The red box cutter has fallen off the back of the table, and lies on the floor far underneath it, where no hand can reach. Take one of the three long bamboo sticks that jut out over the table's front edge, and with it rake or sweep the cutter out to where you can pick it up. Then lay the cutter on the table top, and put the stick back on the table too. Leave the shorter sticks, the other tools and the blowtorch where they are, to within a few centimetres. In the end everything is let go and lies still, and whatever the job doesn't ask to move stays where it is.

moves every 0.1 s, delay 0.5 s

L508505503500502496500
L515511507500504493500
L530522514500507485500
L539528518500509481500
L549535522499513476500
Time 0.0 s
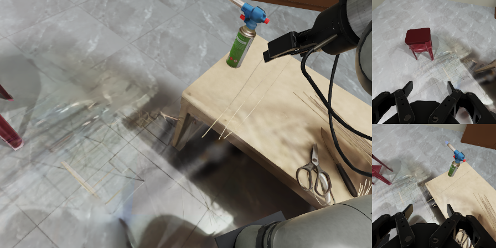C558 R564582346485587547595499532088e598537198 L392580284482587546594501535088e460537149

L552536524499513475500
L554538526500513474500
L553537526500513474500
L554537525500512475460
L553536526500511476460
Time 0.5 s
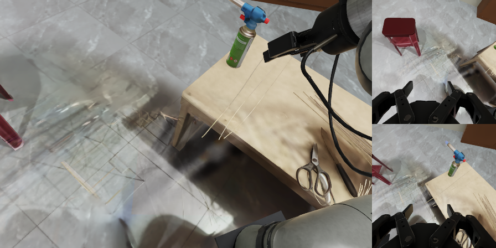C558 R564582346485587547595499532088e598537198 L406590289508589545595479524088e449532150

L554536526501509478460
L553536526501508479462
L553536526501505480472
L554536527501504481482
L554536526501503482492e566492607
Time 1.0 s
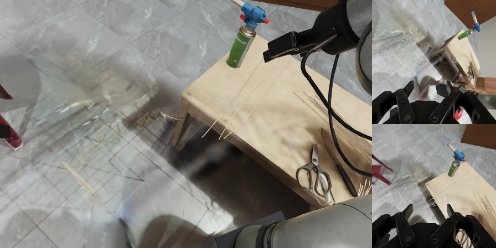C558 R564582346485587547595499532088e598537198 L435610301557574536578438504080e423519169

L552534525501502484500e594507602
L533523518501500490500e569512565
L536524517502498490500e561524554
L545524519501497486500
L557538521500496486500
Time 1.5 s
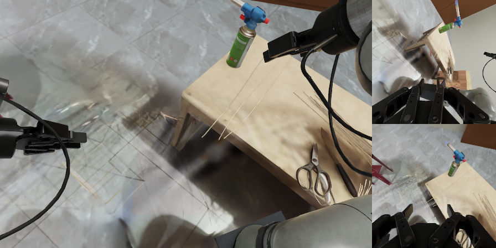C558 R564582346485587547595499532088e598537198 L464628311584547528550413497036e418512210

L561544524500495488500
L558532524501493488500
L553531522500492488500e520538529
L549533520499492490500e516537526
L547529519500493491500
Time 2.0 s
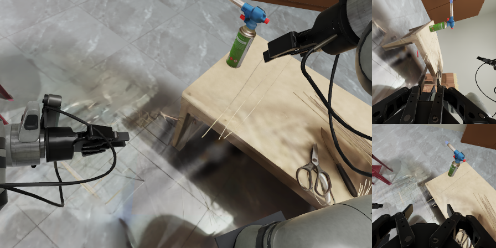C558 R564582346485587547595499532088e598537198 L487643320592526529528404497036e452521244

L536522515500494493500
L531519512500495494500
L519512509500497496500
L513508507500498497500
L504504504
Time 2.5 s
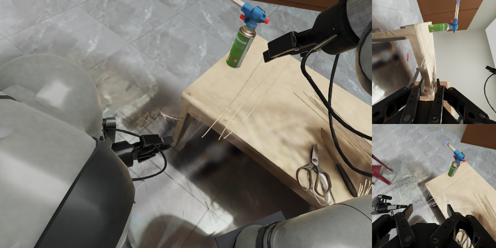C558 R564582346485587547595499532088e598537198 L517660331591508540509400500036e470543262

L501502501
hold
hold
hold
hold
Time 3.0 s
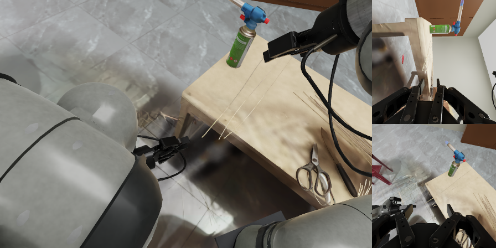C558 R564582346485587547595499532088e598537198 L529668335589501546501400500036e476553266

L506506503
L513513507
L523522515
L529526519
L530517522e501521509
L527508522e497514508
L522500523
L521502521
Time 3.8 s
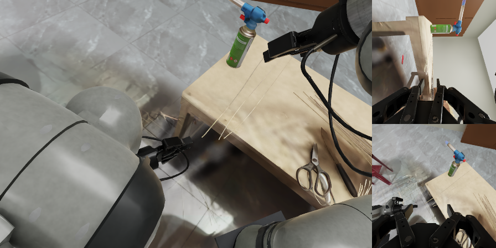C558 R564582346485587547595499532088e598537198 L532671337589500546500400500036e476556267

L519504514
L514502512e497507505
L505500506500500500464e494502505
L501500503500500500464
L499501499500500500468
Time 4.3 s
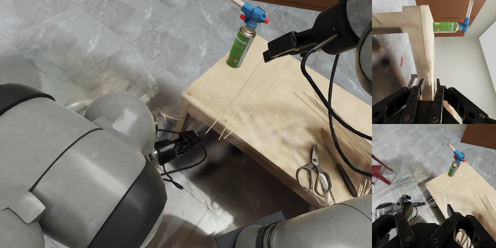C558 R564582346485587547595499532088e598537198 L545676348589500546500400500036e478565271

L502501498500500500478
L501500500500500500488
hold
hold
hold
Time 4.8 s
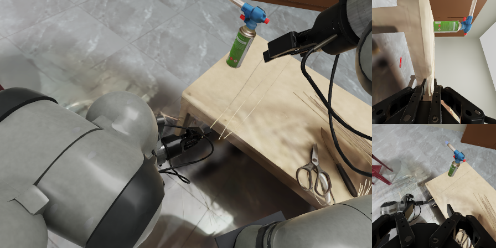C558 R564582346485587547595499532088e598537198 L550677352589500546500400500017e477567272

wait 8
L493494496500501500497
L486487493501502499497
L472476487502503499497
L465470483502503499497
L453469475500504500497
L447471470498505501497e469461495
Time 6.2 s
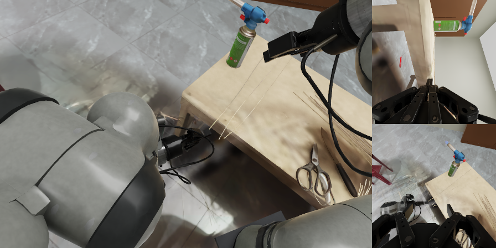C558 R564582346485587547595499532088e598537198 L550677352589500546500400500003e477566272

L440472467497505502497e465461494
L438471467497506502497
L440472466497506502497
L442473466497506502497
L441472467497506502497
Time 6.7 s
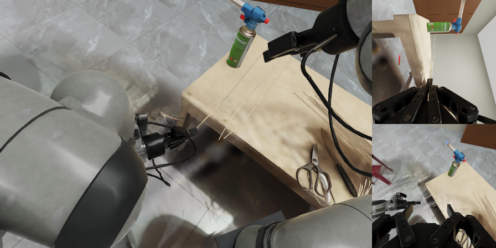C558 R564582346485587547595499532088e598537198 L533666344591500541500400499003e470555270

L439470467497507503497
L439470468497507503497e461470477
L440470468497507503497e461472475
L440471468497506503497
L441471468497507503497
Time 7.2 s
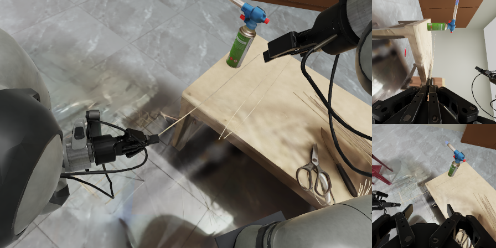C558 R564582346485587547595499532088e598537198 L501652328595506531505400505003e454537264

L443470469497507503497
L442470470497507504497
L441469469497507504497
L442469469497508504497
L442473469497508504497
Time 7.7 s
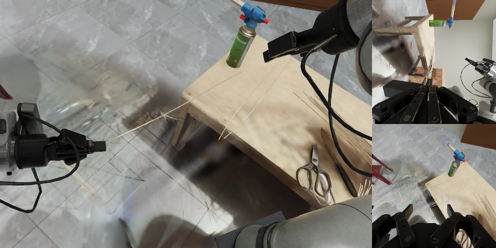C558 R564582346485587547595499532088e598537198 L469638312597514520512401509003e437524253

L442477469497508504497
L455506472497506504497
L467533476497505504497e487517528
L492557485498503503497e490524539
L503558494
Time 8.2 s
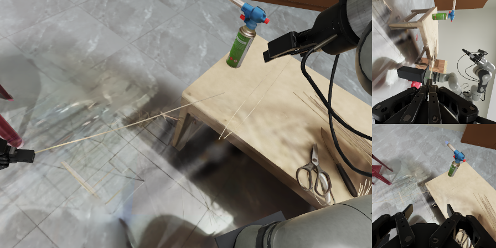C558 R564582346485587547595499532088e598537198 L437623297597522507521403513003e426518241

L514556498500500501497
L520558498499499501497
L530557499
L535555499501498500497e500523523
L545552499500498500497e503521520
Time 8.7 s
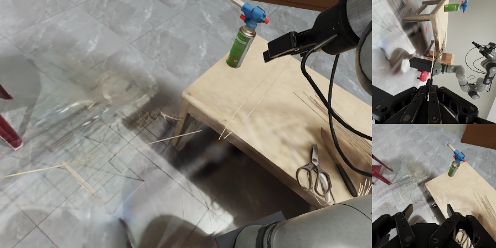C558 R564582346485587547595499532088e598537198 L420635285595530498530406516003e420524250

L550550501500497500497
L555546501501497500497
L557547501501497501497
L558546500
L557545501500498500497
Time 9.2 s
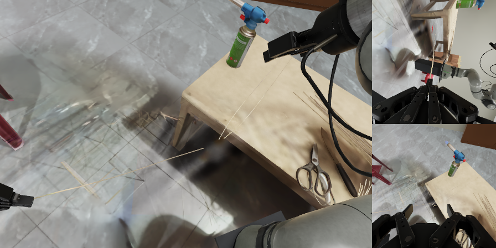C558 R564582346485587547595499532088e598537198 L434664284595532499531407518003e422537266

L552541502500497500497e509530516
L547539502e506529513
L537529502
L531524502501498500497
L521517501
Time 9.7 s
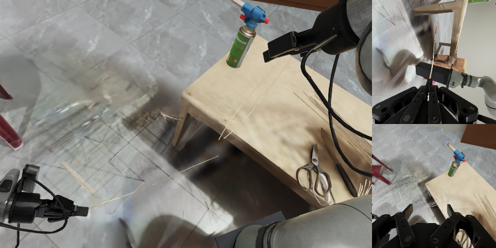C558 R564582346485587547595499532088e598537198 L462689284595533502532407520003e430551276

L516511500
L506503501
L502500501
hold
hold
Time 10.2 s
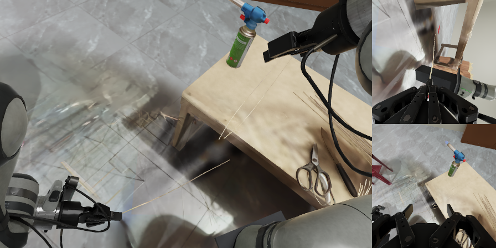C558 R564582346485587547595499532088e598537198 L482706284594533505532407521003e435563283

hold
hold
hold
hold
hold
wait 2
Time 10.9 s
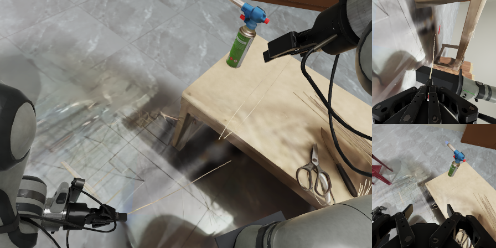C558 R564582346485587547595499532088e598537198 L485708284594533506532407521003e437566283

hold
L508502506
L516505511500500499497
L533511522
L543517528
L554520535500500499497
L556520537
L556521539501500499497
L556521539
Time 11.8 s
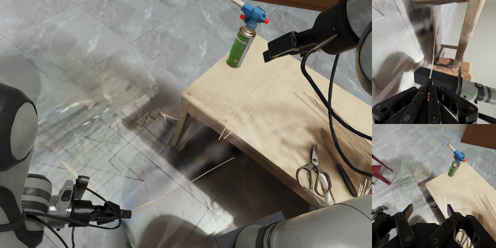C558 R564582346485587547595499532088e598537198 L490708288595532506530407520003e438567283

L558521539500501499497e519534501
L557522539e518539499
L556522541501500499497
L556522538
L559521537500501499497
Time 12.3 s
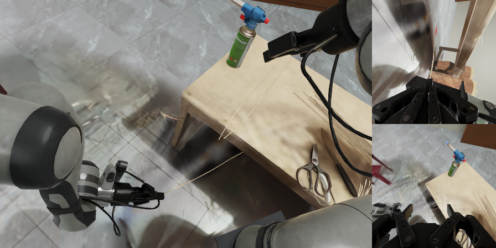C558 R564582346485587547595499532088e598537198 L518716306595530507528406519003e449578285

L558520538
L551515536
L546511532499500501497
L533505523497500505497
L521503514495501509497
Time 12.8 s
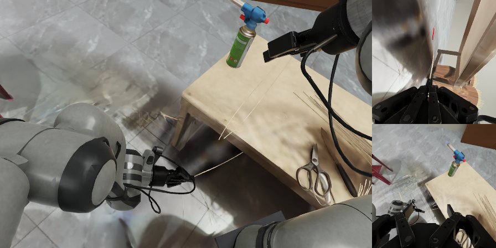C558 R564582346485587547595499532088e598537198 L548725326596528506527405518003e461596282

L497501498496501507497
L480502487498501504497
L467507478
L470503479
L475503479
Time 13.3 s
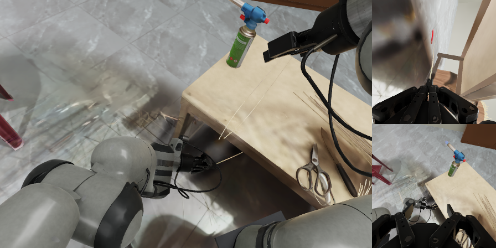C558 R564582346485587547595499532088e598537198 L571730342595531506529407520003e471615274

L475504479
L473504480
L472503480
L473503480
L474503480
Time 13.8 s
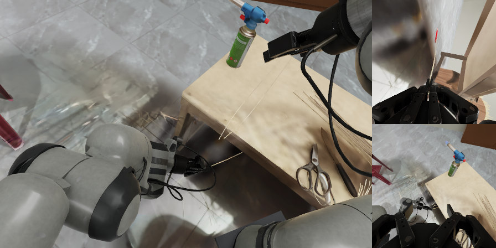C558 R564582346485587547595499532088e598537198 L561729336594535505533408522004e469606278

L473504481
L473503481
L473503481
L473503480
L473504480
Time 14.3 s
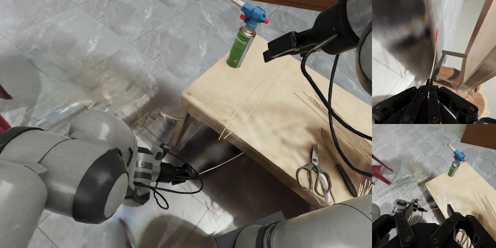C558 R564582346485587547595499532088e598537198 L547729326594535505533408522004e463597282

L472504480
L473504481
L473503481
L473503481
L472503480
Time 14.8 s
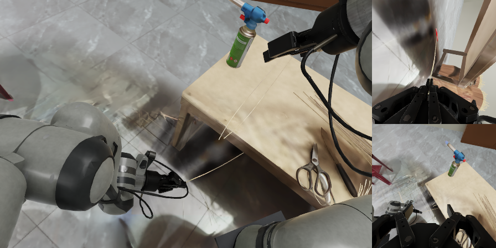C558 R564582346485587547595499532088e598537198 L536729319594535505533408522004e458592284

L472504480
L473504480
L473504481
L473503481
L472503481
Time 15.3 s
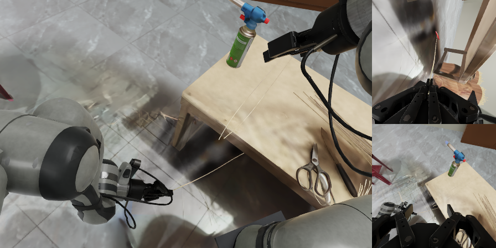C558 R564582346485587547595499532088e598537198 L523729310594535505533408522004e452588285

L473503480e484498502
L473504480e484499502
L473504482
L478503485
L484503488
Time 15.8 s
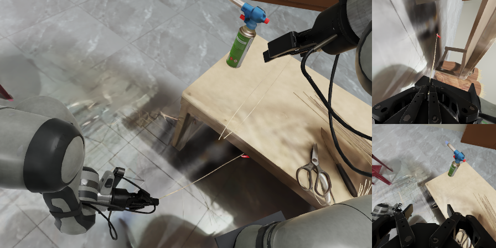C558 R564582346485587547595499532088e598537198 L510729301594535505533408522004e446586286

L493504493
L496504496
L498504498
L498504498
L498504498
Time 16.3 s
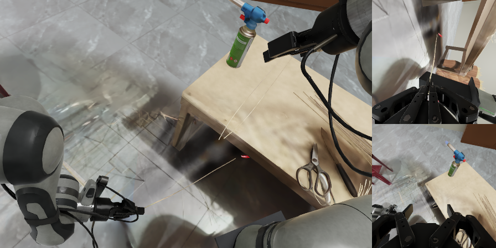C558 R564582346485587547595499532088e598537198 L498729293594535505533408522004e439586287

L498504498
L498504498
L499503498
L499502498
hold
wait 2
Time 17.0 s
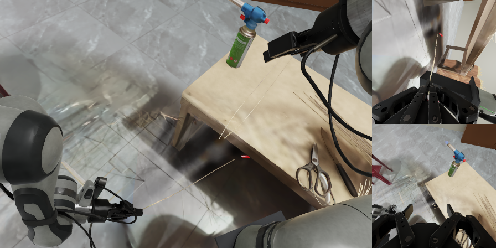C558 R564582346485587547595499532088e598537198 L497729293593535505534408522004e439585287

hold
L496501496502500496496
L491501492504499492496
L514500492505497491496
L540498497505495493497
L566495502503496497497
L568497503502496500497
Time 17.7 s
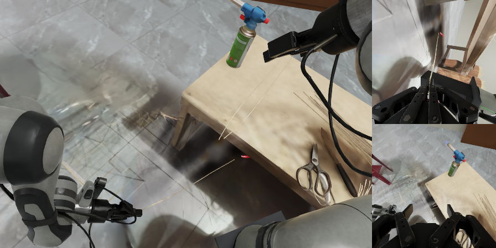C558 R564582346485587547595499532088e598537198 L496730292593536504534409522004e439586287

L563497505502494500497
L561496506502493499497e513508498
L560497507502494499497e514510497
L560497511501495499497
L550497520501497500497
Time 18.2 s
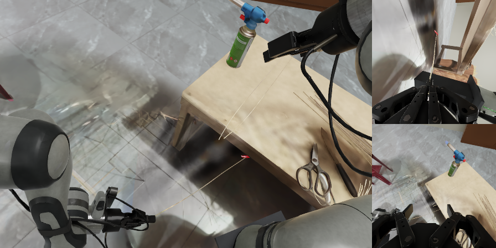C558 R564582346485587547595499532088e598537198 L513731287596528509525405520003e441593287

L543496528500498501497
L523495527497498503497
L509494516495499506497
L489495500497500504497
L477497493
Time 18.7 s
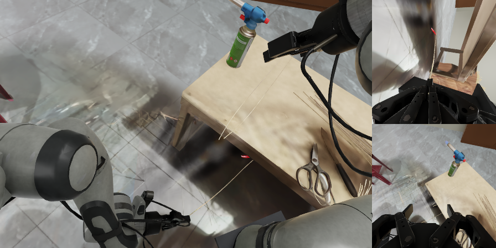C558 R564582346485587547595499532088e598537198 L543731289594529516525406522003e452595285

L469499487500500499496
L468497489
L471496492500501500495
L473496492
L472497493500501500495
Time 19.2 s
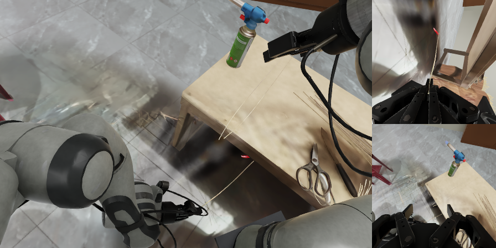C558 R564582346485587547595499532088e598537198 L550731295592536514532409527005e458592284

L470497494
L469497495501501499495
L469496496
L470496497500501499495
L470496497
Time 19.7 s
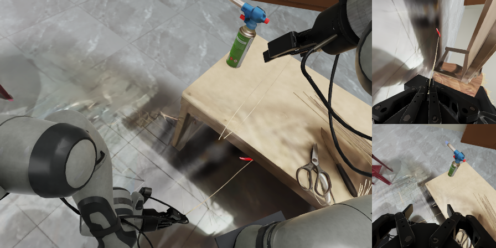C558 R564582346485587547595499532088e598537198 L535731288592536512532409527005e451590286

L470496497500501500496
L470497496
L471497496501501500495
L470497496
L470497496500501499495
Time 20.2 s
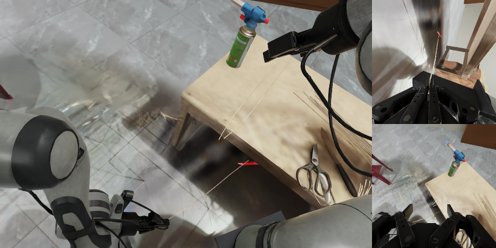C558 R564582346485587547595499532088e598537198 L520731284593536510532409526005e444588287

L470497496
L477497498
L484497498501500500496
L493498500
L498497502
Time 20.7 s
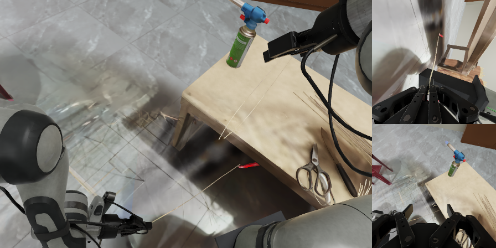C558 R564582346485587547595499532088e598537198 L504731281593536507533409525005e438587287

L501498502
L501498502
L501498502
L501498502
L501498502
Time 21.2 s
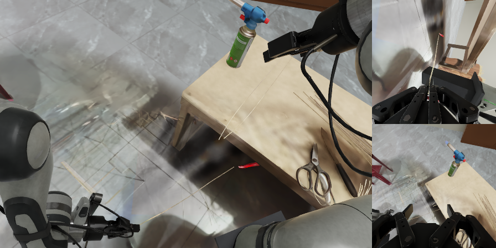C558 R564582346485587547595499532088e598537198 L495731280593536506534409524005e434587287

L501498502
L500498502
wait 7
L502501500502500497496
L503501500504500493496
L523503504504499493497
L541502508503498496497
L558500511501498499497
L558501509500499501497
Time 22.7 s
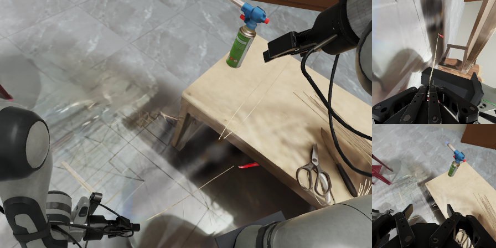C558 R564582346485587547595499532088e598537198 L496730280593535507533409523004e434587287

L554501511500498500497
L552501512500497500497
L552501511500497500497
L551501510e519509497
L541501502498499502497e518503497
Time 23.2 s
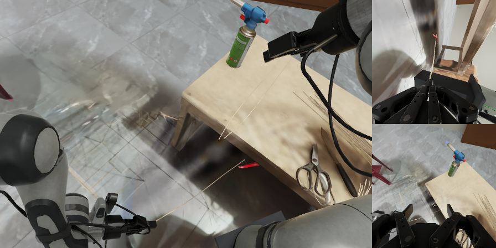C558 R564582346485587547595499532088e598537198 L513730283595529511526406520003e437592287

L530501495496499504497
L513499484498501503497
L502499477499503502497
L491501473499503501497
L489501473
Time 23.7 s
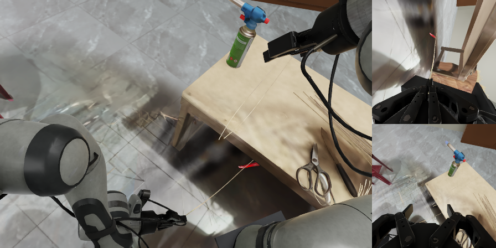C558 R564582346485587547595499532088e598537198 L539730288594530514527406523003e449594286

L489501475499503501497
L488501477499503501497
L485501479499504501497
L482500479499503501497
L479500482
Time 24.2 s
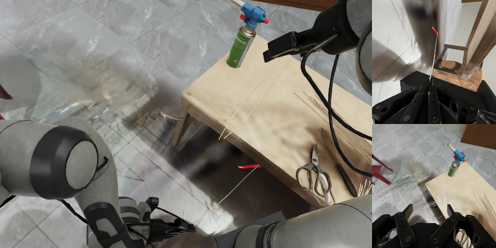C558 R564582346485587547595499532088e598537198 L543730279593534512530408525004e452593285

L478500484499502500497
L476501487499503500497
L476501489499503501497
L477500491499503501496
L476500491
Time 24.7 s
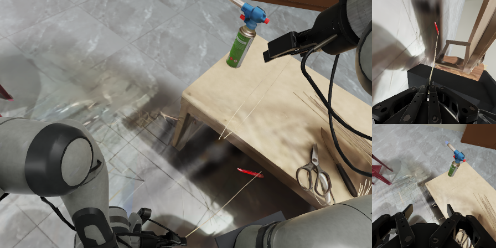C558 R564582346485587547595499532088e598537198 L536730269593535508532408524004e450592286

L479501493
L484501495500501500496
L493501497
hold
hold
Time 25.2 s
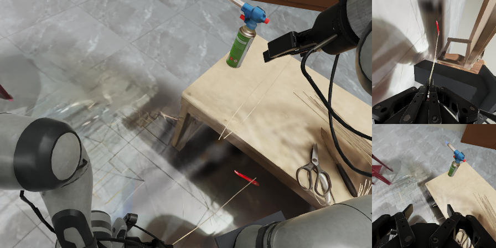C558 R564582346485587547595499532088e598537198 L524730263593536504534409523004e445591286

hold
L492500497499501500496
L484500495498502499496
L474500494
L471501495499502500496
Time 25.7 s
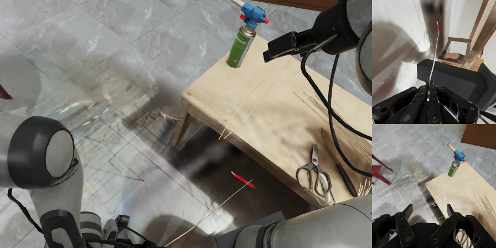C558 R564582346485587547595499532088e598537198 L519730262593536504534409522004e442591287

L471501495500502500496
L472500496500503500496
L472500496
L471500497500503500496
L470500498500503500496
L471500498499503500496
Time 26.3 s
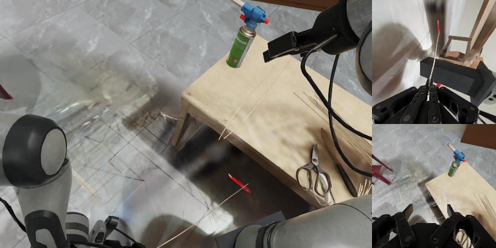C558 R564582346485587547595499532088e598537198 L509731260594535500534409523005e439590287

L472500498499503500496
L472500498
L471500500500503500496e484500499
L470500499
L471501501500503499496
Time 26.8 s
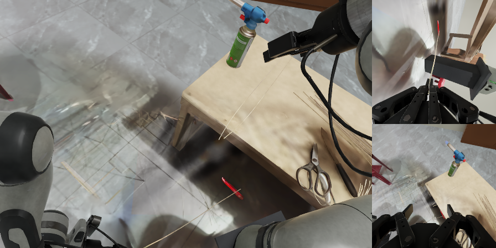C558 R564582346485587547595499532088e598537198 L494731258593535496535409521004e434589287

L472501500
L480501500499503500496
L485501499
L493501499
L497501499
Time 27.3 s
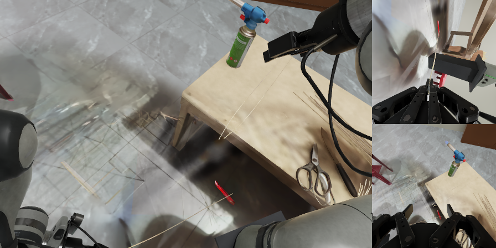C558 R564582346485587547595499532088e598537198 L479730258593535492536409519004e428589287

L499502499
L499502499
L499502499
L499502499
L499501499
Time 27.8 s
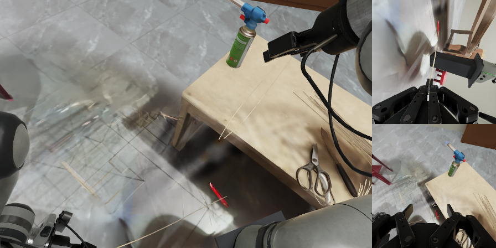C558 R564582346485587547595499532088e598537198 L471730258593535489536409518004e425589286

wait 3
L496500492500498500496
L493500484500496500496
L487501477500494499496
L485500477501494499496
L479499489501496500496
L475498498
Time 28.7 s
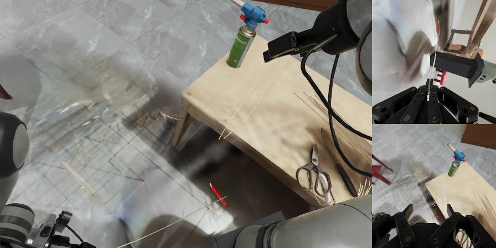C558 R564582346485587547595499532088e598537198 L471730258593535489537409519005e424589286

L472498508501502500496
L473498510500503499496
L473498511500503499495e487498497
L473498510500503499495e486499496
L472498510501502499495
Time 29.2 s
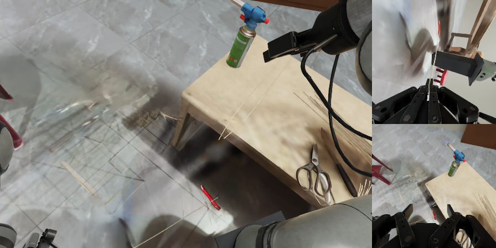C558 R564582346485587547595499532088e598537198 L463731248593535495536409522005e417593285

L472498510501502499495
L473498510500503499495
L474498510500503499496
L473498510500503499496
L473498509500503499496
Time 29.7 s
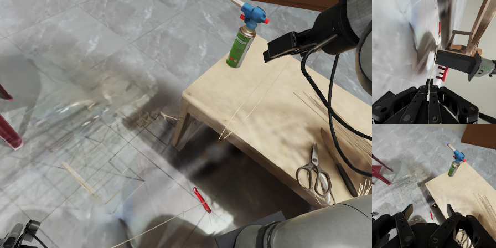C558 R564582346485587547595499532088e598537198 L448731252593536490537409519005e413592284

L473499509500503499496
L474499509500503499496e485504494
L480499507e486502494
L484498506500501499496
L494498503
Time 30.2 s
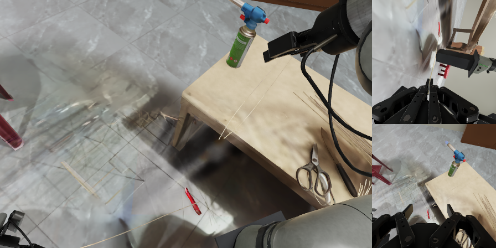C558 R564582346485587547595499532088e598537198 L434731257592536485538409517005e408593282

L500499502
L502499500
L502499499
hold
hold
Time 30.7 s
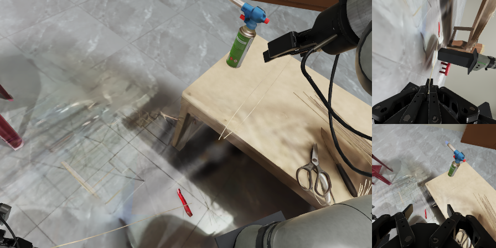C558 R564582346485587547595499532088e598537198 L422731260591536481539409516005e403594280

hold
hold
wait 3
L502491504501500498496
L505482507502500496496
L506463512502499495497
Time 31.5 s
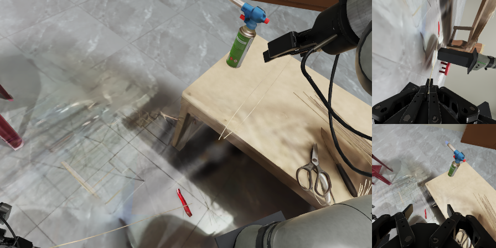C558 R564582346485587547595499532088e598537198 L423731260592535481538409515005e404594281

L506450514502498495497
L503435514501497498497
L500431512500496500497
L501427511500495500497e502428482
L501429511500495500497e500430475
L499430512500494500497
L500430512500495500497
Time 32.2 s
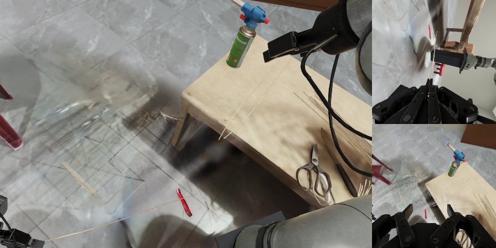C558 R564582346485587547595499532088e598537198 L425715266594530484532406514003e404583280

L501432511500497499497
L499434510500498499497
L495435509500499498497
L493435507501500498497e503461456
L495438509501501497497e502468458
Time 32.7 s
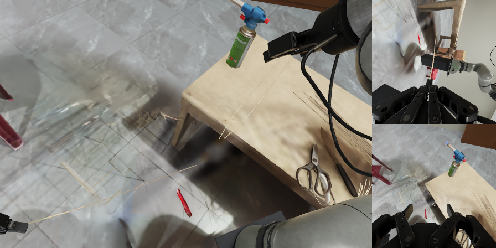C558 R564582346485587547595499532088e598537198 L424679273595530493531406517003e407550270

L496439509502501496497
L514453519502499495497
L531466529502498495497
L552494534502496496497
L557513533502495497497
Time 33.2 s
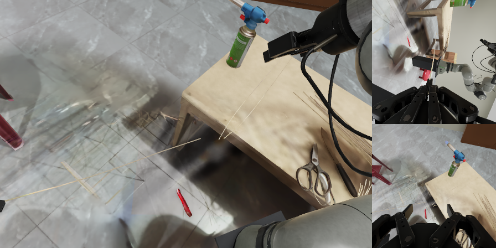C558 R564582346485587547595499532088e598537198 L423646279596528497528406516003e414527252

L558523531502493497497
L557522532503494497497
L556521533503494498497
L556521533502494498497
L557521533502494497497
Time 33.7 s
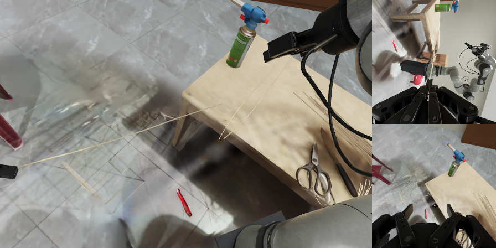C558 R564582346485587547595499532088e598537198 L437629292598520501520403514003e419519243

L557521534502495497497
L557521535503495498497
L556520535503494498497e513518522
L556519534502494497497e512520522
L555519534503495497497
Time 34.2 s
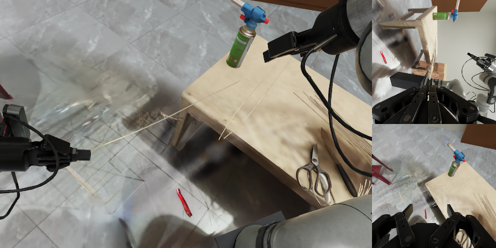C558 R564582346485587547595499532088e598537198 L467641309598516513514402512003e427524252

L556519536503495498497
L559519536502495498497
L558518536503494498497
L556518537503494498497
L556518537503495498497
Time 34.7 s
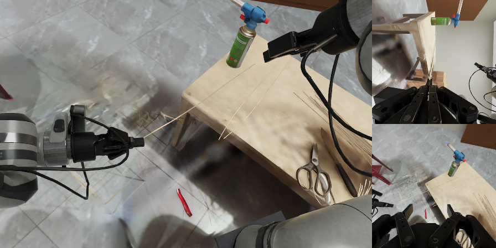C558 R564582346485587547595499532088e598537198 L497652326597511523509401509003e436534264

L557517537503495498497
L551518535502495498497
L545518530502496498497
L532518523501497499497
L524519518
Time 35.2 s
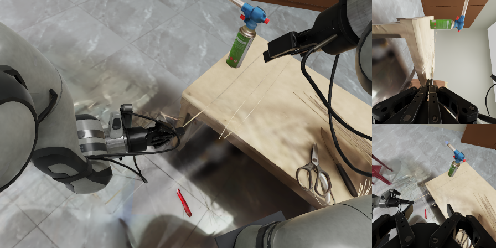C558 R564582346485587547595499532088e598537198 L527662343594506533505400505003e448548274

L514515511499498500497
L510509509
L503503505e496506503
L500501503e495502502
L498501502
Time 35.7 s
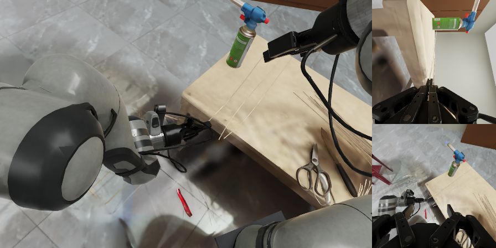C558 R564582346485587547595499532088e598537198 L550673357592504539503400503003e459566280

L498501502
L499501501
L499501501
L499501501
L499501501
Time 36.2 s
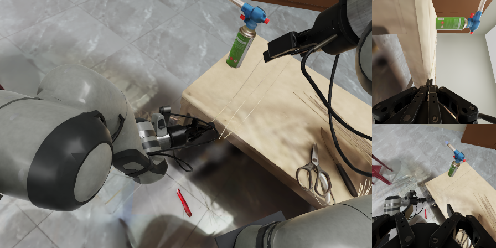C558 R564582346485587547595499532088e598537198 L554677359591503541502400504003e461571281

L498501501500500501527
L497501500500500501527
L496500500500500500525
L498495499501500498515
L492495492501500499505
L486495486
L473493477
L464492472
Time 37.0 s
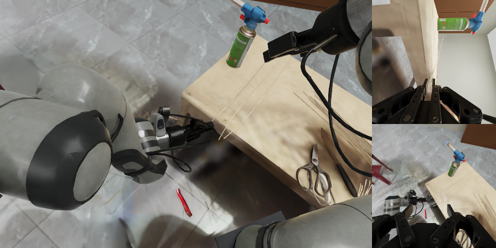C558 R564582346485587547595499532088e598537198 L553678359591506541504400505020e460571281

L451490469
L444488471
L438485474
L437485475
L437485475
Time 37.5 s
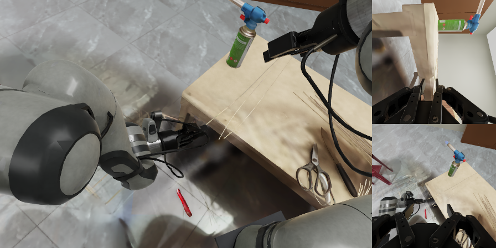C558 R564582346485587547595499532088e598537198 L543679351591506541504400505030e455566281

L437485475
L437485475
L436485475e465486491
L437486475e464488491
L437486476
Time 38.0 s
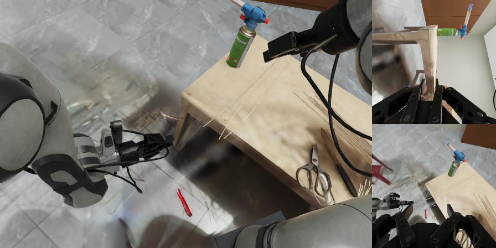C558 R564582346485587547595499532088e598537198 L514675339591505541504400505030e442556279

L444487478
L451487480
L462489485
L468490487
L480492491
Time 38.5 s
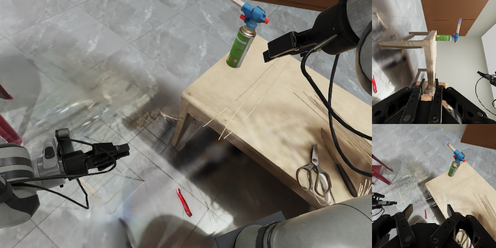C558 R564582346485587547595499532088e598537198 L480671326591505541504400505030e426549276

L487493495
L495494499
L499494500
L501495500
L501495500
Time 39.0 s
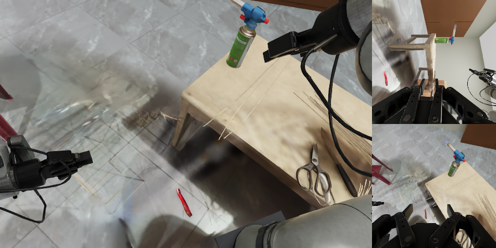C558 R564582346485587547595499532088e598537198 L457668318591505541504400504030e416548272

L501495500
L501495500
L500496500
L500498500
hold
hold
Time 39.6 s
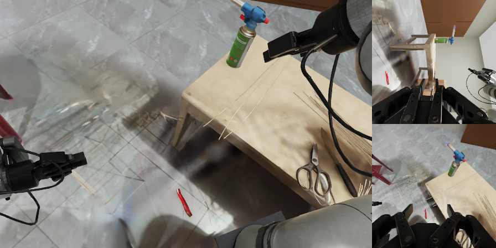C558 R564582346485587547595499532088e598537198 L454667317591505541503400504030e414547272

hold
R496508498498500499500
R491517496497500498500
R482533493493499496500
R476542492492499495500
R470553490489499493500
R468557490489499492500
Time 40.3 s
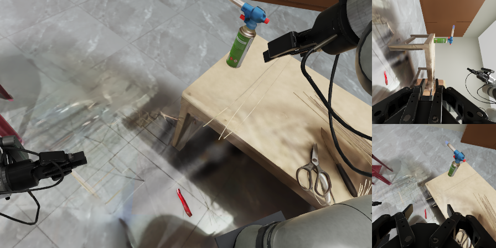C558 R564582346485587547595499532088e597536199 L454666317591504541503400504030e414547272

R467560489488500492462
R467558490489500493462
R469559489489499493465
R470560489489499493475
R474562490489499494484
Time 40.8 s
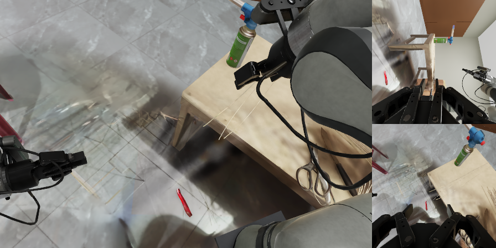C558 R552606340495595530594494535088e594527210 L454666317591504541503400504030e414547272

R475563491490499494493
R480564492491500494500
R483565492491500494500
R487566493492499495500
R490566494493499495500
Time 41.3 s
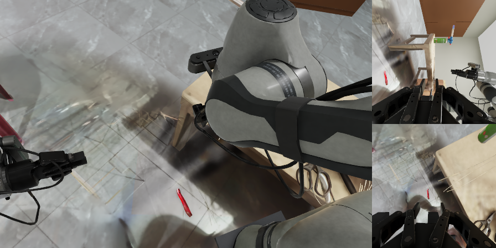C558 R538635334506599512592490538054e584513235 L454666317591504541503400504030e414547272

R493567494494499495500
R496568495494500496500
R501569496495500497500
R504568496496499497500
R506568496497499497500
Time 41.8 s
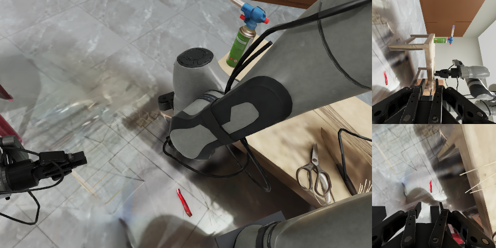C558 R530670327516598494590487541050e565513277 L454666317591504541503400504030e414547272

R507569496497500497500
R508570496497500497500
R508569497497499498500
R507568497497499498500
R508568496497499498500
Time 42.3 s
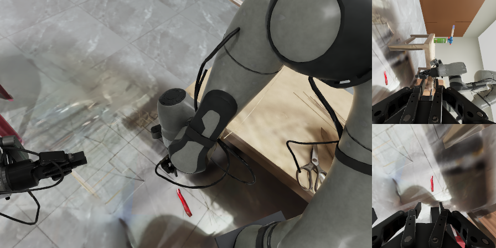C558 R530705323523596484589486543050e551536310 L454666317591504541503400504030e414547272

R509562495
R510555493499500499500
R510541493
R508534495
R506523497
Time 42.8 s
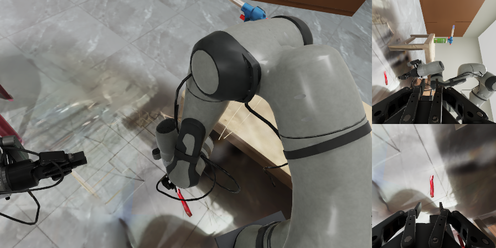C558 R535741319527593478588485545050e538568324 L454666317591504541503400504030e414547272

R505516497
R501507500
R500502502
hold
hold
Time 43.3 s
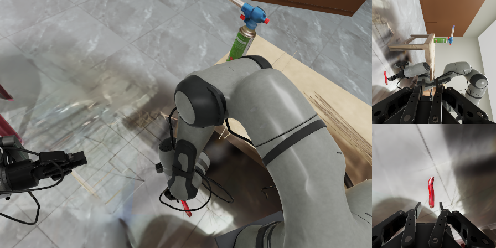C558 R540764315529593476588485545050e535591327 L454666317591504541503400504030e414547272

hold
R501503499
R502505499
R502506499
R501506500
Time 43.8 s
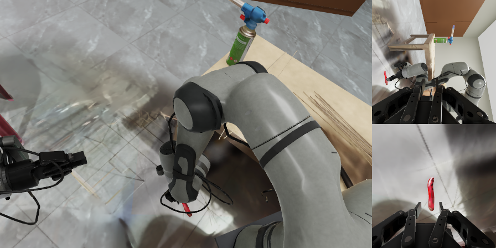C558 R541767315529593476588485545050e535595326 L454666317591504541503400504030e414547272

R501506499
R501506499
R501507500
R502507500
R501507500
R501507499
R501507499
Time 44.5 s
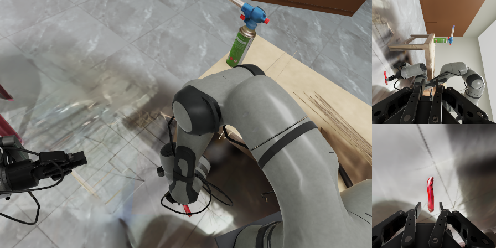C558 R542770314529593476588484545050e535598326 L454666317591504541503400504030e414547272

R501506499
R501506499
R501507500
R502506499
R502507499
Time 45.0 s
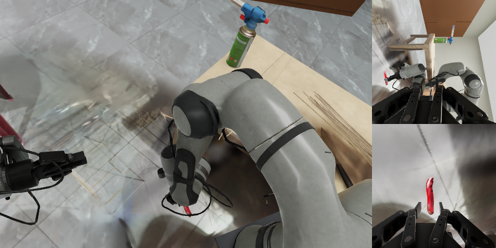C558 R543773313529593476588484545050e535601326 L454666317591504541503400504030e414547272

R501507499
R501506500
R501506499
R501505499
R500504500500501500460
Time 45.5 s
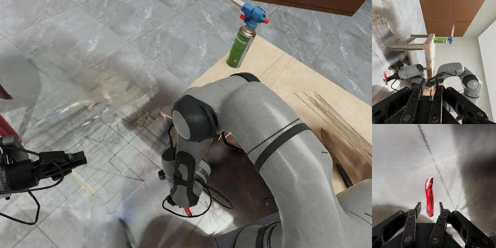C558 R544776313529593476588484545050e535604325 L454666317591504541503400504030e414547272

R500502501500501500460
R500501501501500500460
R502500501500500500462
R501501500500500500472
R500500500500500500474
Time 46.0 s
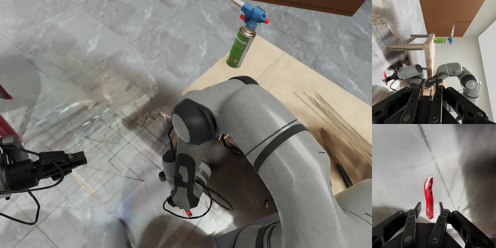C558 R544778312529593476588484545049e535606325 L454666317591504541503400504030e414547272

R500500500500500500474
R500500500500500500474
hold
hold
hold
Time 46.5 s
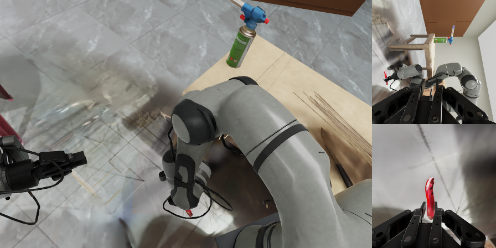C558 R544778312529593476588484545026e535605325 L454666317591504541503400504030e414547272

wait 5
R497491502
R494482504
R488463509
R486451510
R485442510
R487439508
R491435505499502500490
R494432503499503500490
R498429499499503500490
R500427497499504500490
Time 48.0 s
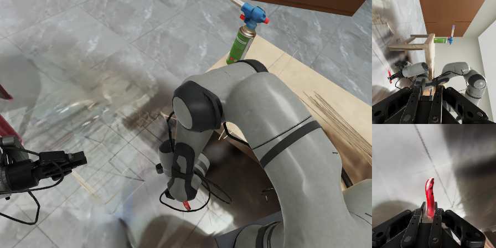C558 R539760318529593477588484545026e536587325 L454666317591504541503400504030e414547272

R500427496499504500490
R500427496499504500490
R500428496499504500490
R500428496499503501490
R500427496499503501490
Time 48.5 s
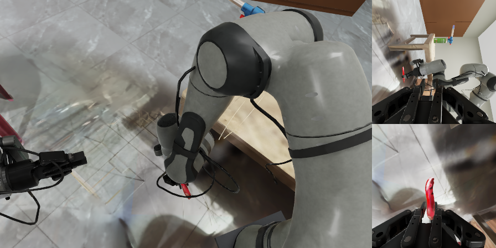C558 R535729320528593476590484541026e542558322 L454666317591504541503400504030e414547272

R501427496499504500490
R509429499499505500490
R516432502499506500490
R535445510499509501490
R546456515499511501490
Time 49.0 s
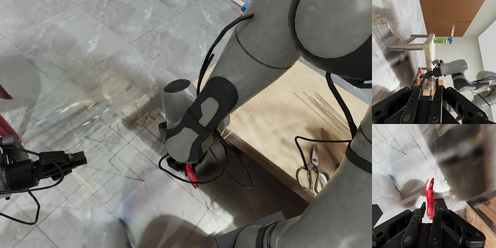C558 R535692321526593474593484534026e557527303 L454666317591504541503400504030e414547272

R559477520499512501490
R563489522499512500490
R564501524500512500490
R564503525500511500490
R563505526499511501490
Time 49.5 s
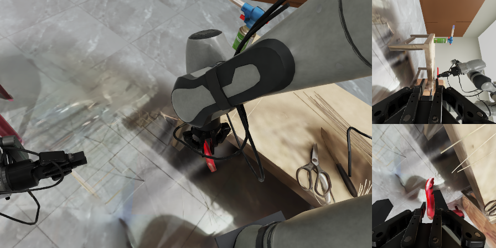C558 R545658324522593471596484522026e569510273 L454666317591504541503400504030e414547272

R562505526499511500490
R562504527499511500490
R562503525500511500490
R556507523500510501490
R552513521499509501490
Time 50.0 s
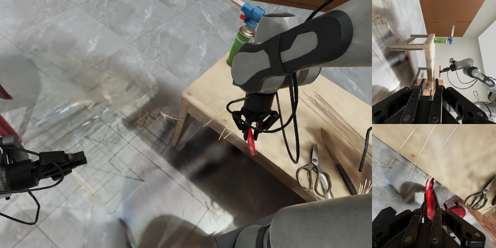C558 R579655337514593466599484498026e577510273 L454666317591504541503400504030e414547272

R531525515499506501490
R516531510500503501490
R503530504
R501526502
R499519502
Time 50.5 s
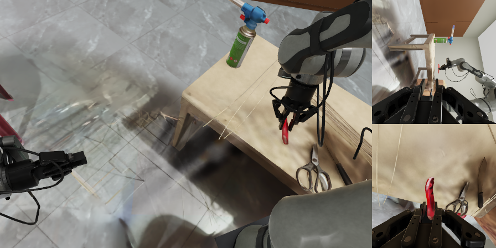C558 R612658349507593464596484477026e585515288 L454666317591504541503400504030e414547272

R498516501
R498507500
R498501500
R498498501
R498499500
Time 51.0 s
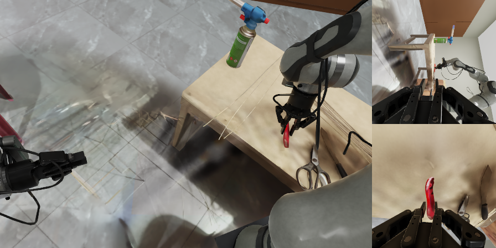C558 R620672353505593463595484473026e590522301 L454666317591504541503400504030e414547272

R497499500
R498499500
hold
hold
hold
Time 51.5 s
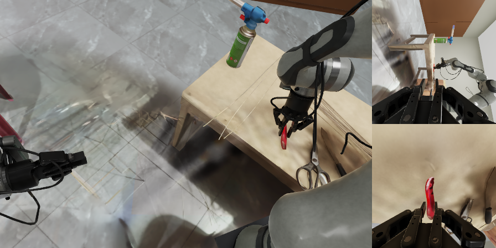C558 R620675353505593463595484473026e590524303 L454666317591504541503400504030e414547272

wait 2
R500499500500500500524
R500498500500500500524
R500497501500500500524
R500497501500500500516
R500487501500500500508
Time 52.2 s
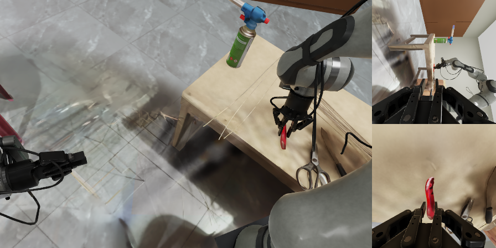C558 R619675353505593463595485473026e590523303 L454666317591504541503400504030e414547272

R500478500
R500458499
R499448498
R499449498
R500458498
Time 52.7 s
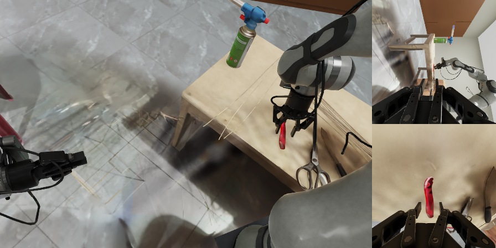C558 R619673353505593464595485473050e590522301 L454666317591504541503400504030e414547272

R501475499
R501482500
R501492500
R501498499
hold
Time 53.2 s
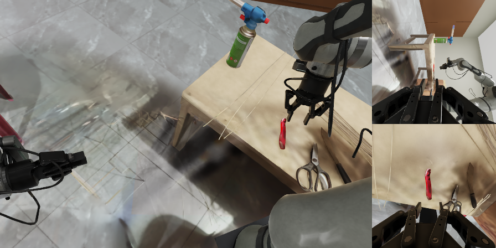C558 R619651353504593464595485473050e587515288 L454666317591504541503400504030e414547272

hold
hold
hold
hold
hold
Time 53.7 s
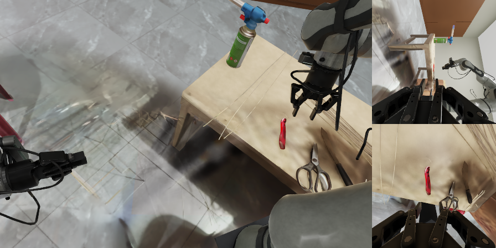C558 R619645353504593464595485473050e586513284 L454666317591504541503400504030e414547272

hold
hold
hold
hold
hold
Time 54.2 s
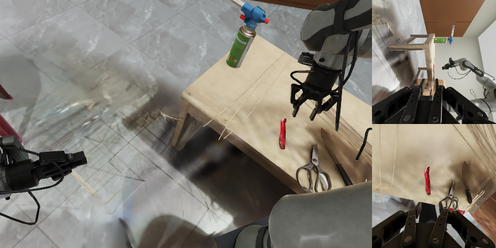C558 R619645353504593463595485473050e586513284 L454666317591504541503400504030e414547272

hold
hold
hold
hold
hold
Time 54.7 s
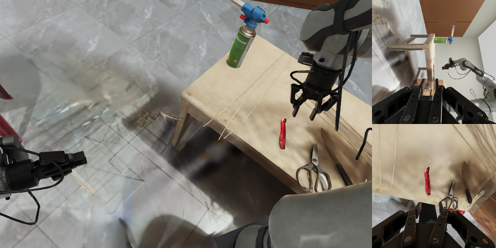C558 R619645353505593463595485473050e586513284 L454666317591504541503400504030e414547272

done
